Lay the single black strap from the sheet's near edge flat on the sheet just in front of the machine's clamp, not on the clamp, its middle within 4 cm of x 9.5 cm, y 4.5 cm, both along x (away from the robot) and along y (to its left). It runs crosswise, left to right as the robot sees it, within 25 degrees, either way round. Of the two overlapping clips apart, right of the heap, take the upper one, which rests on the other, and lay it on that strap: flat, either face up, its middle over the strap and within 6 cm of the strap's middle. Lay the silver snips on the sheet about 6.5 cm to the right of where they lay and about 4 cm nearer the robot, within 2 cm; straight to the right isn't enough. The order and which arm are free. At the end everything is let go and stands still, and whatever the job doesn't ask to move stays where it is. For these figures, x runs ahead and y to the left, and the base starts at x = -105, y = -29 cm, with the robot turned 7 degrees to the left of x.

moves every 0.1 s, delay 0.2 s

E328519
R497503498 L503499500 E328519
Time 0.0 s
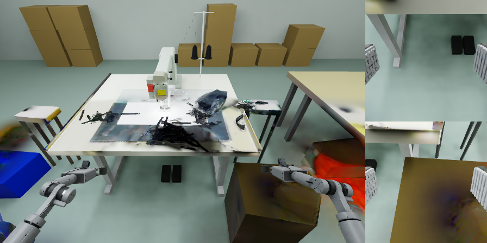C539 R609685390500566575600498502082e613635254 L387688387499567575600500501082e387634251 E496538

R497503497 L503499501 E370508
R499502498 L502500501 E441501
L502500501 E487501
L501500501
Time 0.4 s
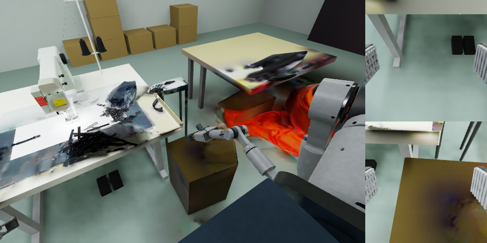C542 R514682425462566565585497553082e587632310 L325685308461567563585500553082e395631192 E468541

hold
R514499496498497494495
R527498492495493489495
R543495489493489483488
R555494486490485478492
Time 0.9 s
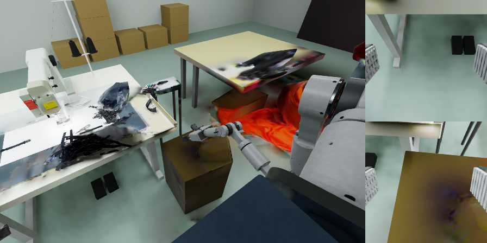C542 R509683423460571559580495560079e587630317 L322685300458567562583500556082e397631187 E466541

R560492487489483478488
R561491488489482478493
R562492486487481479488
R561491486486480481493
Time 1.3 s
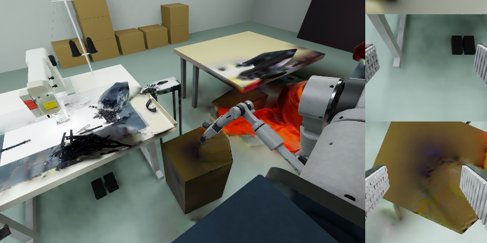C542 R531681415474589538561485578064e603622333 L322685300458567562583500556082e397631187 E466541

R560492487486480483489
R558493487485481485494
R544494490488486489493
R531495495492491493500
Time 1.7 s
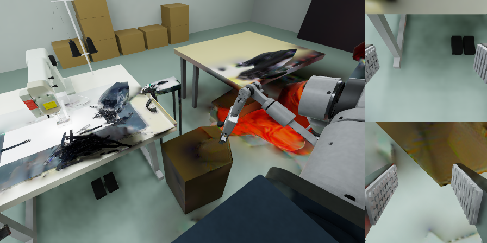C542 R556678408492599512531491595049e615608349 L322685300458567562583500556082e397631187 E466541

R515498497496495497500
R504500500
hold
hold
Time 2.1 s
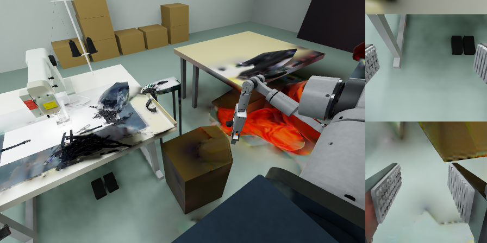C542 R567676406500600501519499598045e619600355 L322685300458567562583500556082e396631187 E466541

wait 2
B505500506
B510501512
B515501517
B517501519
B518502520
B518502520
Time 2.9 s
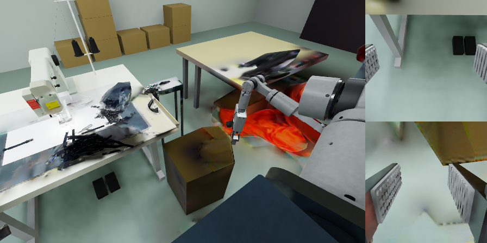C542 R565676408500600501518499598045e617600357 L321684300458567561582500557082e396631188 E466541

B518502520
B518502520
B518502520
B518503520
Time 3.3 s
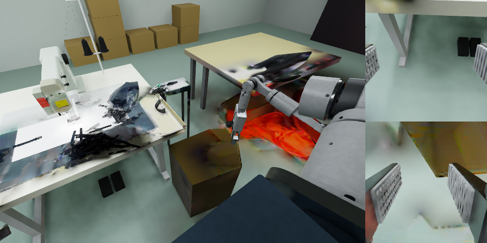C543 R565679407500600501518499598045e618603356 L321687299458567561582500557082e396634187 E466541

B518503520
B518503520
B518502520
B518502520
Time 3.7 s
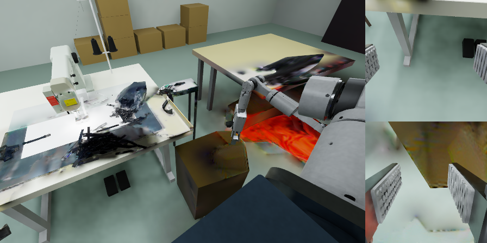C542 R564677407500600501519499598045e616601356 L319685300458567562583500556082e394632187 E466541

B518502520
B518502520
B518502520
B517502520
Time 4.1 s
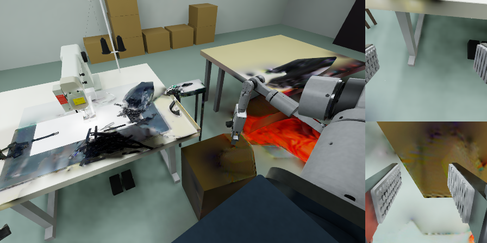C542 R565678406500600501519499598045e618602355 L321686299458567562583500556082e396633186 E466541

B517502520
B517502520
B518502520
B518502520
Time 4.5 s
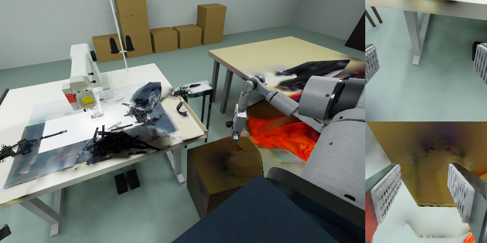C542 R567676409500600501518499598045e620600358 L323684301458567561582500557082e399630188 E466541

B518502520
B518503520
B518503520
B518503520
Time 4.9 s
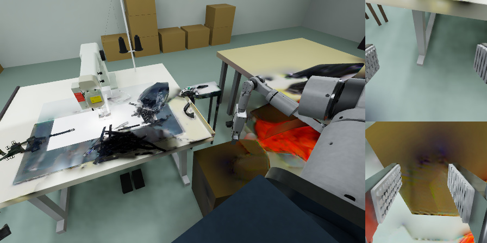C543 R561680406500600501519499598045e613604356 L316688299458567562583500556082e391634187 E466541

B518502520
B518502520
B518502520
B518502520
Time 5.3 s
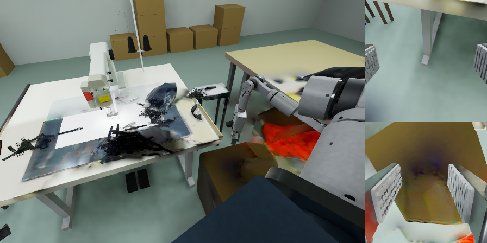C542 R564678407500600501519499598045e616602356 L319686300458567562583500556082e394633187 E466541

B518502520
B518502520
B518502520
B518502520
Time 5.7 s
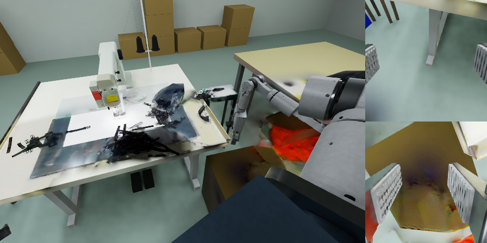C542 R566676408500600501518499598045e619600357 L322684299458567561582500557082e398631187 E466541

B518502520
B518502520
B518502520
B518502520
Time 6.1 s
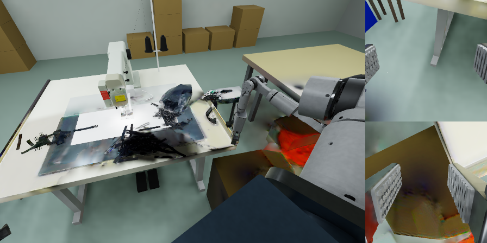C542 R564677409500600501517499599045e618601359 L321685299457567561582500558082e398632187 E466541

B518502520
B518502520
B518502520
B518502520
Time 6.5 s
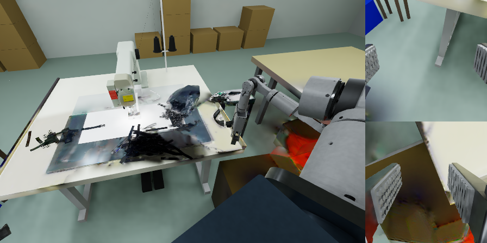C542 R564676408500600501518499598045e617600358 L320684300457567561582500557082e397631187 E466541

B518502520
B518502520
B518502520
B518502520
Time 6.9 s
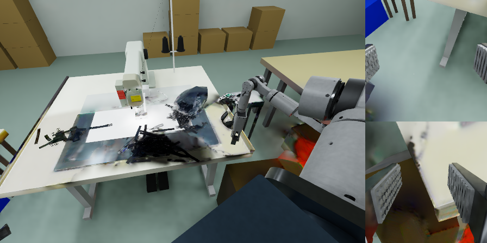C542 R560679409500600501518499598045e613602359 L316687300457567561582500557082e392633188 E466541

B518502520
B518502520
B518502520
B518502521
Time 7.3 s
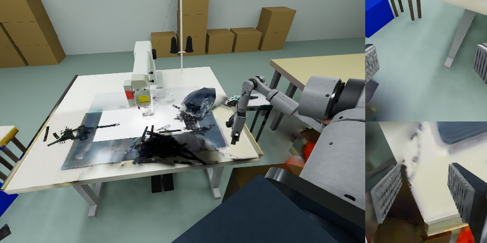C542 R563677405500600501518499598045e615601355 L318685298458567561582500557082e394632185 E466541

B518502521
B518502520
B518502520
B519502520
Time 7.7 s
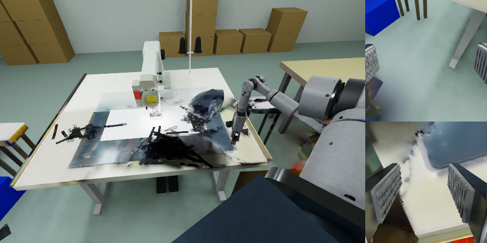C542 R565679407500600501518499598045e618602357 L321687299458567561582500557082e397633187 E466541

B519502520
B519502520
B518502520
B518502520
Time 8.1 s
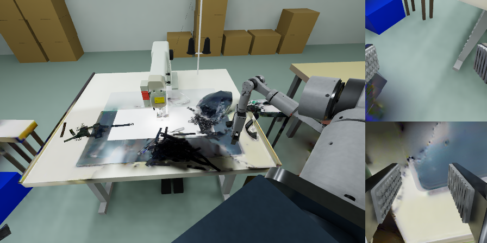C543 R563678405500600501519499598045e615602355 L318686299458567562583500556082e393633186 E466541

B518502520
B518502520
B518502520
B518502520
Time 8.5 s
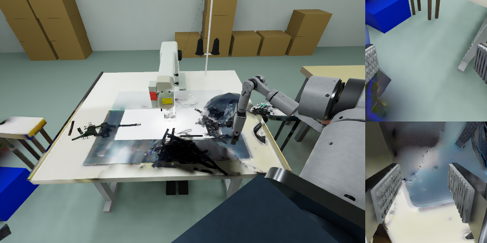C542 R570679406500600501519499598045e622603355 L324687301458567562583500556082e399634188 E466541

B518502520
B518502520
B518502520
B518502520
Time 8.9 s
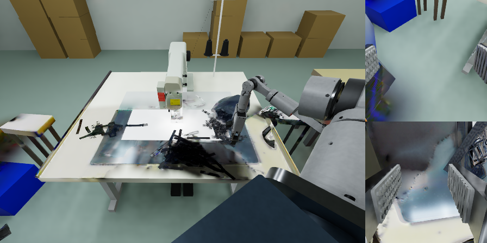C543 R567676410500600501518499598045e620599359 L324684301457567561582500557082e400630188 E466541

B518502520
B518502520
B518502520
B519502520
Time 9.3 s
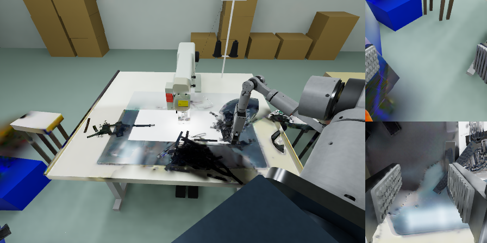C542 R562674408500600501519499598045e614598357 L317682302458567562583500556082e392629189 E466541

B519502520
B519502520
B518502520
B518502520
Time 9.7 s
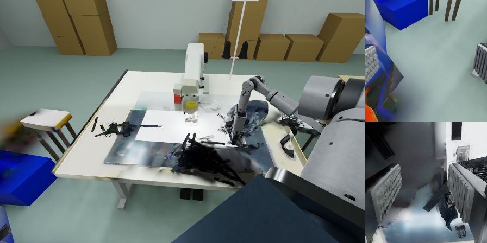C542 R560675412500600501517499598045e613598362 L317683302457567561582500557082e393629191 E466541

B518502520
B518502520
B513501515
B508501509
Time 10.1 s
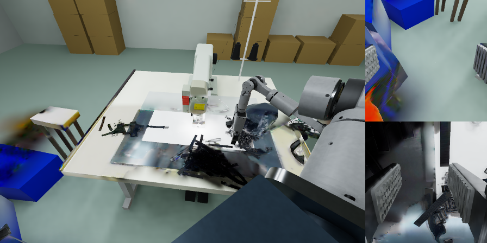C542 R565676408500600501517499599045e618600357 L322684297457567561582500558082e399631185 E466541

hold
hold
hold
hold
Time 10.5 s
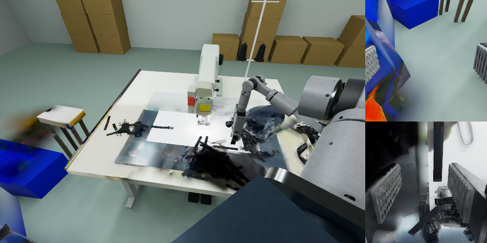C542 R562680407500600501517499599045e615604357 L320688296457567561582500558082e397635184 E466541

hold
R497510506500500500485
R493521511500499500485
R490534513500499500475
R489543514500499500489
R492536508499499500492
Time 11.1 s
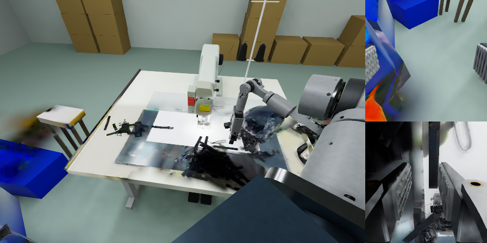C542 R561687410500600502516498599024e612606358 L320688296457567561582500558082e397635184 E466541

R495525502
R498512500
R499504499
R500501500
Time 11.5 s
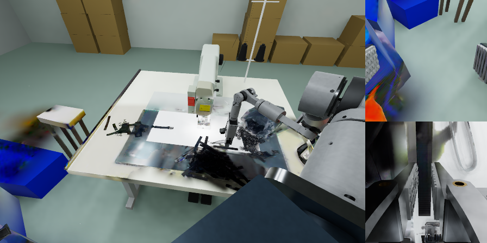C542 R558700413500600501515499599013e606610358 L320688296457567561582500558082e397635184 E466541

hold
R499502501
R499504501
R499504501500499500500
R499503500
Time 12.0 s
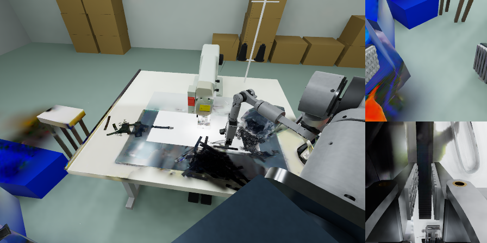C542 R558701414500600501515499599013e605610358 L320688296457567561582500558082e397635184 E466541

R499503500
R500504500
R500505500
R500505500
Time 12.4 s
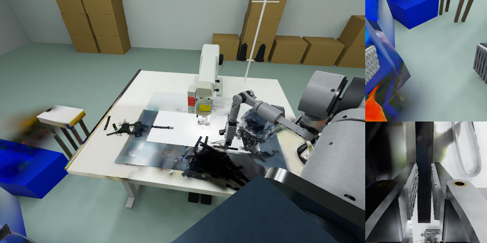C542 R558702414500600501514499599013e604610358 L320688296457567561582500558082e397635184 E466541

R500505500
R500505499
R500505499
R500500500
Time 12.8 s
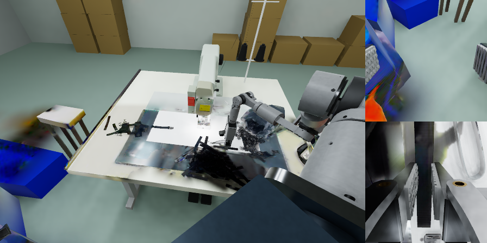C542 R558704414500600501514499599013e604611357 L320688296457567561582500558082e397635184 E466541

R500500500
R501501499
R500499499
R500498499
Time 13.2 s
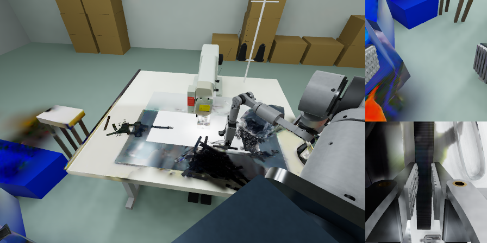C542 R557704414500600501514499599013e603611357 L320688296457567561582500558082e397635184 E466541

hold
R500500500500500500494
R500499501500500500494
hold
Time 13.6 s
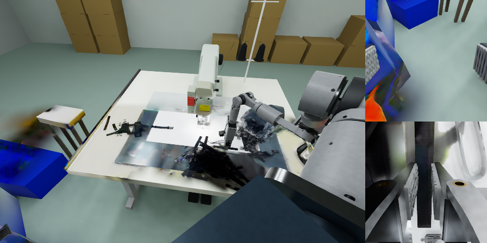C542 R558704414500600501514499599012e604611357 L320688296457567561582500558082e397635184 E466541

hold
hold
hold
R497488501
R495475503
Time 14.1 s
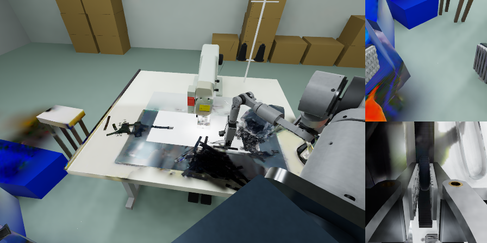C542 R558704413500600501514499599009e604611357 L320688296457567561582500558082e397635184 E466541

R494465505
R493460506
R495476505
R498494503
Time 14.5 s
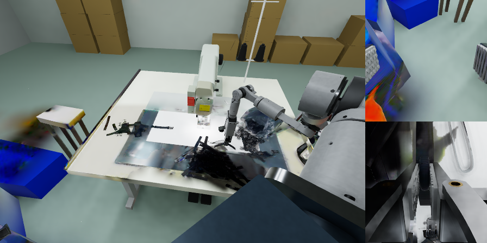C542 R556693413501600500514500599009e605608360 L320688296457567561582500558082e397635184 E466541

hold
hold
hold
hold
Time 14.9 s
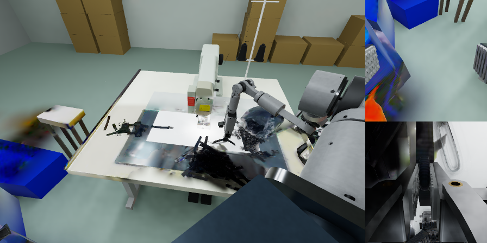C542 R555689415500600501514499599009e605606362 L320688296457567561582500558082e397635184 E466541

hold
hold
R492499507508500499500
R484498515516499498500
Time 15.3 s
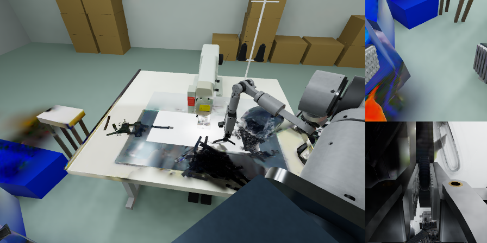C542 R555689415500600501514499599009e605607361 L320688296457567561582500558082e397635184 E466541

R472496521525498497500
R464495526532498495500
R450497526525498497500
R439500526517498499500
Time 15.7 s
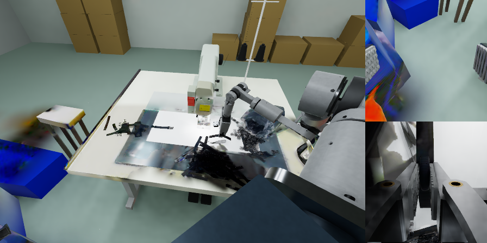C542 R548687424505595531513468594009e602611358 L320688296457567561582500558082e397635184 E466541

R437507529509499500500
R440515527
R463524526
R483530523
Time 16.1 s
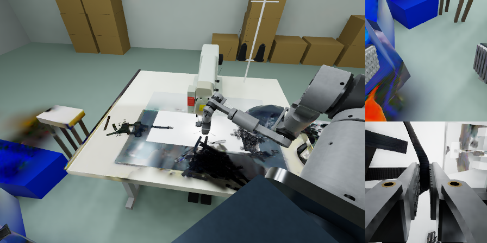C542 R525689435506586551510449585008e585618356 L320688296457567561582500558082e397635184 E466541

R497526514
R499515508
R500506504499500500518
R500499501499500500518
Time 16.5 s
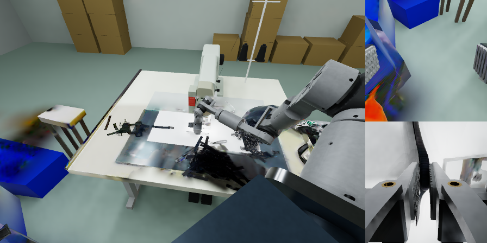C542 R518699444506586551511449585008e572617359 L320688296457567561582500558082e397635184 E466541

R499498500500500500515
R500500500501500500505
hold
hold
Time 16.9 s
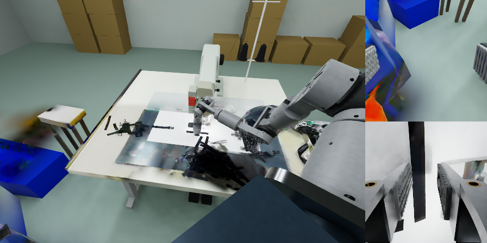C542 R517700444506586550510449586024e571617359 L320688296457567561582500558082e397635184 E466541

hold
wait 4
R499488492
R499476483499500500500
R516478470491495499507
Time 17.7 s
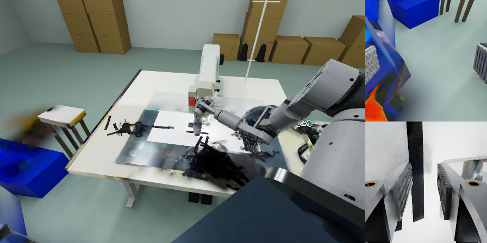C542 R518699443506586551511449585024e573617359 L320688296457567561582500558082e397635184 E466541

R535484460484490497507
R550492461481488497506
R553499462478487498500
R556507472478486499500
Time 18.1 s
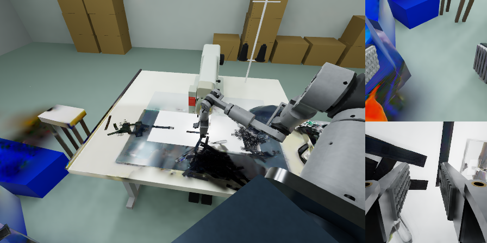C542 R526692428503593535500465593029e585614361 L320688296457567561582500558082e397635184 E466541

R553511482478486501500
R533514502485492500500
R512514520494497500500
R499506514
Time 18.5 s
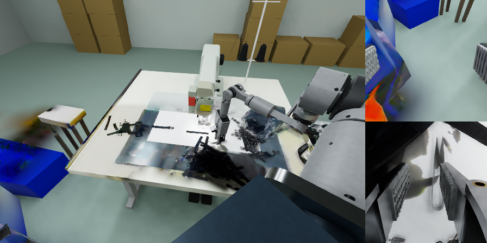C542 R547695418500600505480496598029e599606365 L320688296457567561582500558082e397635184 E466541

R499501503
hold
hold
hold
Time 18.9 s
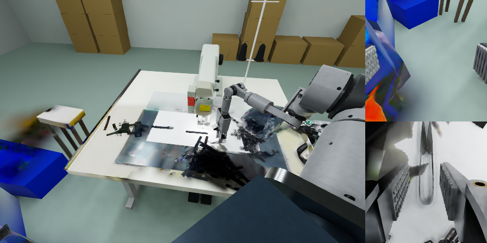C542 R548698423500600502478498597029e596605368 L320688296457567561582500558082e397635184 E466541

hold
R499507501
R498513501
R498512500
R499510500
R500505500500500500480
R500501500500500500480
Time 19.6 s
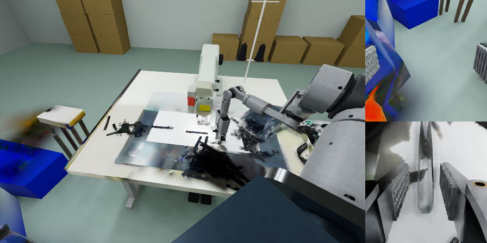C542 R548702423500600501478499598029e594606367 L320688296457567561582500558082e397635184 E466541

R500500500500500500485
R500500500500500500495
R500500500500500500495
R500500500500500500495
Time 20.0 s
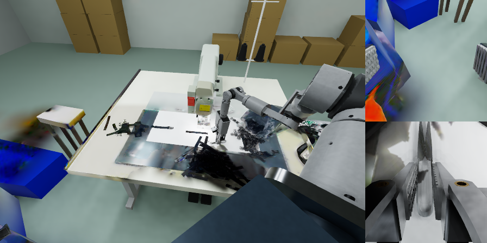C542 R548703423500600501478499598014e594606367 L320688296457567561582500558082e397635184 E466541

R500500500500500500504
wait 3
R502488499500501500500
R504475497500503500500
R522480483500514500500
R538491468500524500500
R536510470499519499500
R523521481500511499500
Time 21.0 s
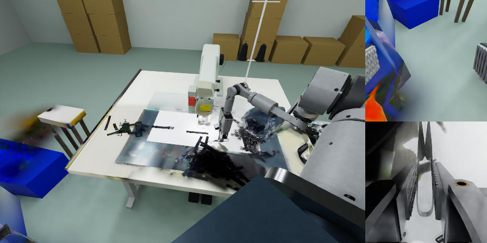C542 R552695418499600501493498600014e601605364 L320688296457567561582500558082e397635184 E466541

R510519490500506500500
R504513495
R501506499500501500516
R501502500500501500516
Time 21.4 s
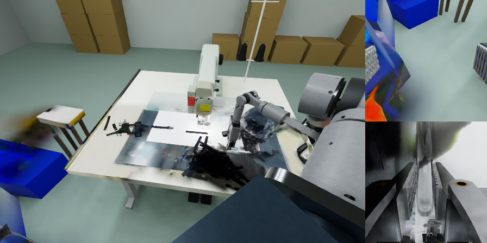C542 R561702411500600501508499600014e609609356 L320688296457567561582500558082e397635184 E466541

R500501500500500500514
R500500500500500500505
hold
hold
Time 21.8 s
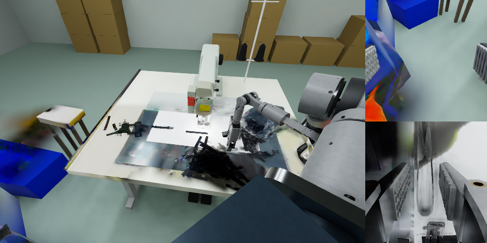C542 R562703411500600501509499600028e609609356 L320688296457567561582500558082e397635184 E466541

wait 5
R503487499
R507473499
R526467500501498500500
R543466498501497499500
R559481497501497499511
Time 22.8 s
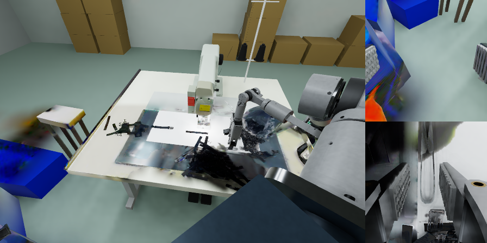C542 R563695411499600501508499600028e613606356 L319688296457567561581500558082e397635184 E466541

R565495496501496499511
R569501493501497499509
R567501494501497499500
R568501493501497499500
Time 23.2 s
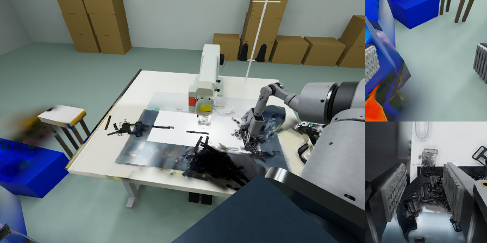C542 R587688410499600503503497600036e630598349 L320688296457567561582500558082e397635184 E466541

R566501493501497499500
R561514494501498499500
R554526495500498500500
R533528495
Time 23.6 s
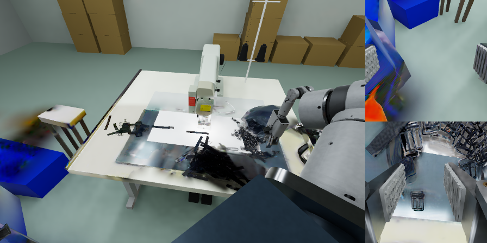C542 R614690409500600505497495600037e641592339 L320688296457567561582500558082e397635184 E466541

R515525497
R504514499
R501504499
hold
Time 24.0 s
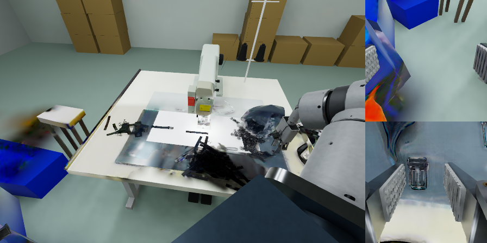C542 R626700408500600505495495600037e641594336 L320688296457567561582500558082e397635184 E466541

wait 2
R500502499
R501503498
R501504497
R501504497
R500504498
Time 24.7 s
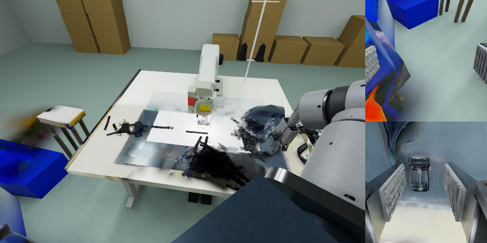C542 R626701407500600505495495600037e641595336 L320688296457567561582500558082e397635184 E466541

R500503499
R500503500
R500500500
R500500500
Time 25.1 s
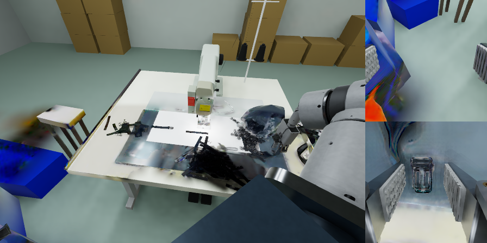C542 R626702407500600505495495600037e640595335 L320688296457567561582500558082e397635184 E466541

hold
hold
R500500500500500500474
R500500500500500500474
R500500500500500500482
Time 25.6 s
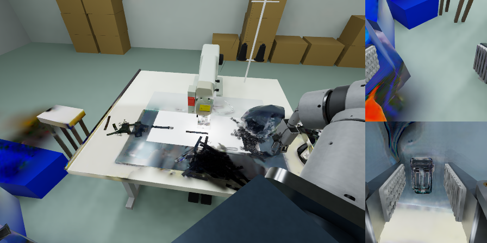C542 R626702407500600505495495600034e640596335 L320688296457567561582500558082e397635184 E466541

hold
R500501500500500500506
hold
hold
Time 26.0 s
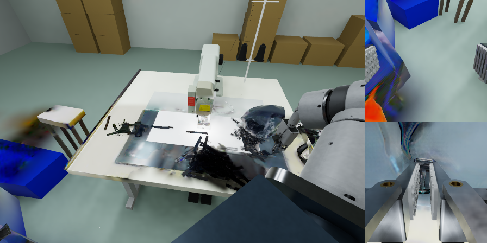C542 R626702407500600505495495600010e640596335 L320688296457567561582500558082e397635184 E466541

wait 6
R501498499500500500515
R501497499500500500515
R502496500500500500526
R502495500501500500518
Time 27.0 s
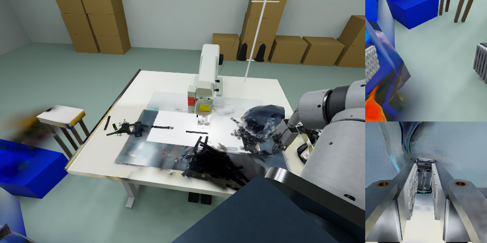C542 R626702406500600505495495600017e640595335 L320688296457567561582500558082e397635184 E466541

R502496500501500500512
R502498499
hold
hold
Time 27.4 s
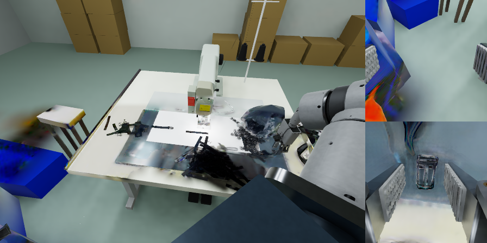C542 R627701406500600505495495600038e641595334 L320688296457567561582500558082e397635184 E466541

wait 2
R500502500500502500500
R500504501500504500500
R500504502500505500500
R500503501
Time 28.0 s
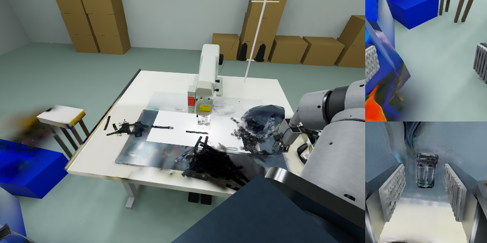C542 R627701406500600505497495600038e641595334 L320688296457567561582500558082e397635184 E466541

R500502500
R500503500
R500504500
R500504500
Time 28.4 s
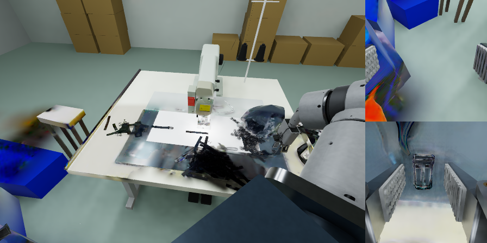C542 R627702407500600506501494600038e641596334 L320688296457567561582500558082e397635184 E466541

R500504500
R500504500
R500503500
R499503500
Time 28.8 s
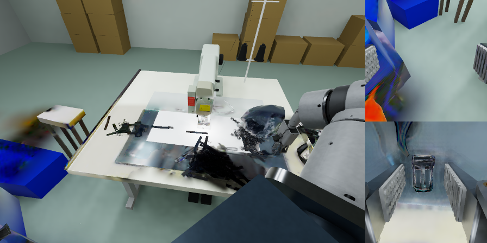C542 R628703407500600506501494600038e640597335 L320688296457567561582500558082e397635184 E466541

R499504500
R500500500
R500500500
R500500499
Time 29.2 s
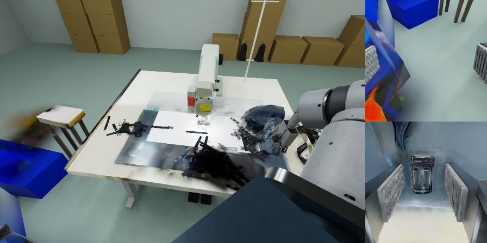C542 R627704407500600506501494600039e639597335 L320688296457567561582500558082e397635184 E466541

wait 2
R500500500500500500473
R500500500500500500473
R500499499500500500481
R500500499500500500494
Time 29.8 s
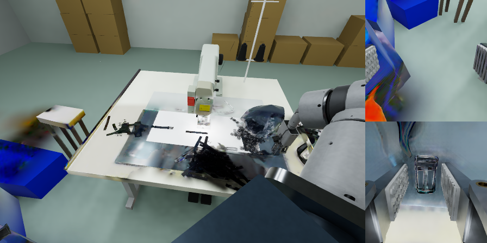C542 R627704406500600505501495600025e640597335 L320688296457567561582500558082e397635184 E466541

R499498499500500500494
R500499500500500500494
R500500500500500500504
hold
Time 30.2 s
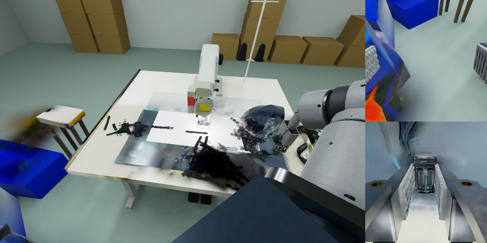C542 R627704406500600505500495600019e640596334 L320688296457567561582500558082e397635184 E466541

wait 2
R498491500
R496483499
R495476499
R495472498
R497483499
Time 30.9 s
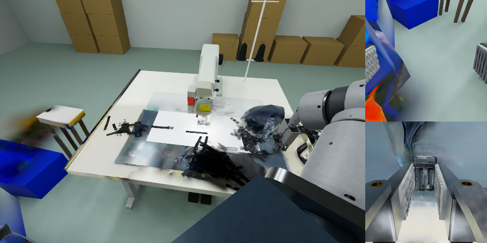C542 R626699405500600505501495600019e642595333 L320688296457567561582500558082e397635184 E466541

R500496500
hold
hold
R487495503502500500500
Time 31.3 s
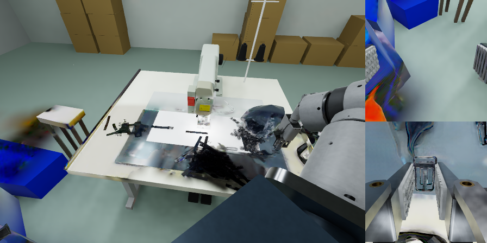C542 R625693406500600506501494600019e644592333 L320688296457567561582500558082e397635184 E466541

R475490507504501499500
R458487512506501499500
R446487515508501499500
R440492517510501500500
R438496517510501500500
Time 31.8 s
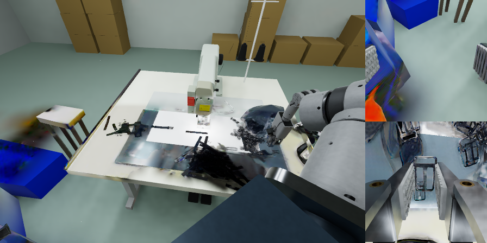C542 R612689409502599513503487599019e642593334 L320688296457567561582500558082e397635184 E466541

R437498516509501500500
R436499517509501500500
R436499517510501500500
R435498517510501500500
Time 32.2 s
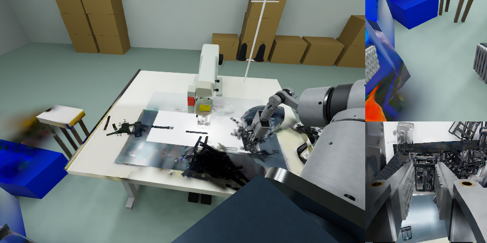C542 R588687415503596527506473596019e633602339 L320688296457567561582500558082e397635184 E466541

R435499517509501500500
R434499517509501500500
R434499517509501501500
R434499517509501501500
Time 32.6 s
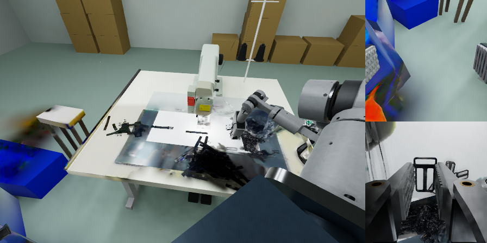C542 R562687422506591540508459591019e616612345 L320688296457567561582500558082e397635184 E466541

R436500518506501500500
R436501520503500501500
R443510526
R450520529
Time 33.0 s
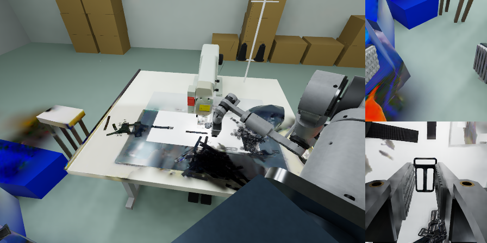C542 R537687430507587550510450586019e593620350 L320688296457567561582500558082e397635184 E466541

R471525524
R488527519
R499522512
R500514507
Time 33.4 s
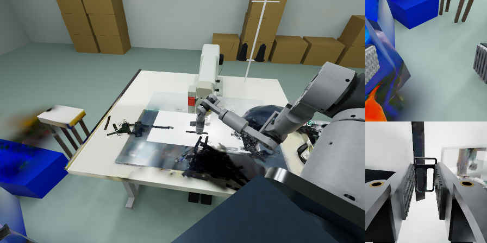C542 R520695441505586551510449585019e575620355 L319688295457567561581500558082e397635184 E466541

R499507503
hold
hold
hold
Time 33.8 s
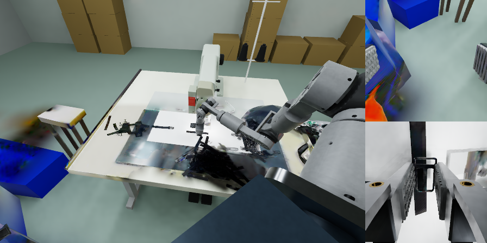C542 R521701443506586550511450586019e572620356 L320688296457567561582500558082e397635184 E466541

hold
R500499500500500500514
R500499500500500500508
R500499500500500500506
hold
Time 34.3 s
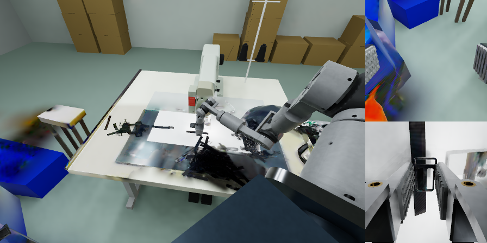C542 R520700443506586550511449586023e572620356 L320688296457567561582500558082e397635184 E466541

R500497498
R500494496
R499487493
R499482489
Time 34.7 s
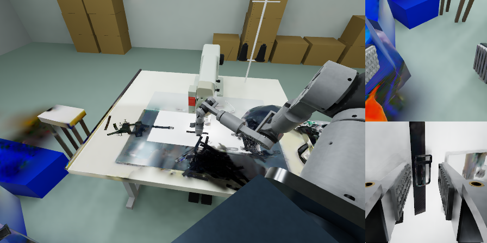C542 R520699443506586550510449586026e572620356 L320688296457567561582500558082e397635184 E466541

R498475486501500500509
R498471483500500500509
R497471484500500500511
R497473485501500500507
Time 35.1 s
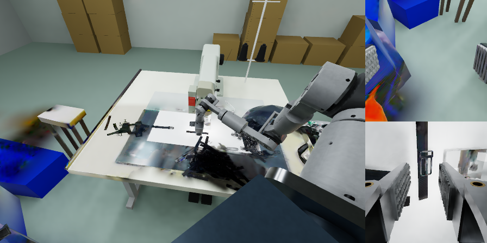C542 R519691437506586550510450586030e575620355 L320688296457567561582500558082e397635184 E466541

R498481490501500500506
R499488493
R500494497
hold
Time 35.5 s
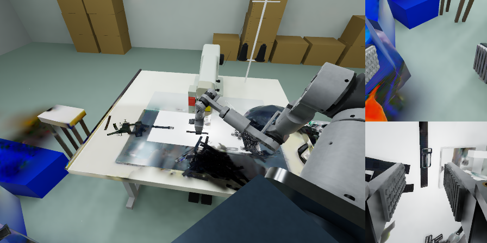C542 R518682431506586551510449586037e577620354 L320688296457567561582500558082e397635184 E466541

hold
hold
hold
hold
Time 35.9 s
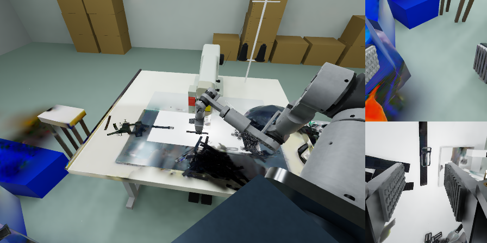C542 R518681431506586551510449585038e577620354 L320688296457567561582500558082e397635184 E466541

hold
hold
hold
hold
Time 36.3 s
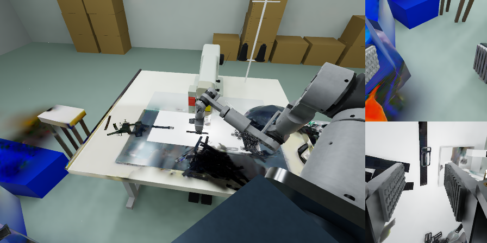C542 R518681431506586551510449585038e577620355 L320688296457567561582500558082e397635184 E466541

hold
hold
hold
hold
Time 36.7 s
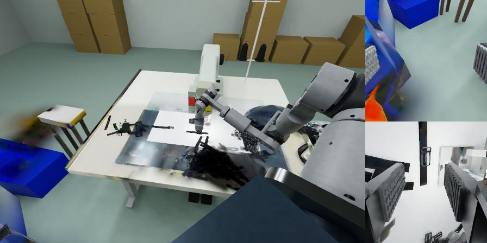C542 R518681431506586551510449585038e577620355 L320688296457567561582500558082e397635184 E466541

hold
hold
hold
hold
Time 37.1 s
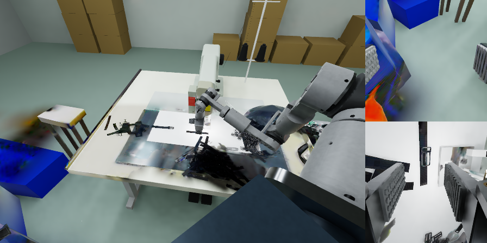C542 R518681431506586551510449585038e577620355 L320688296457567561582500558082e397635184 E466541

done
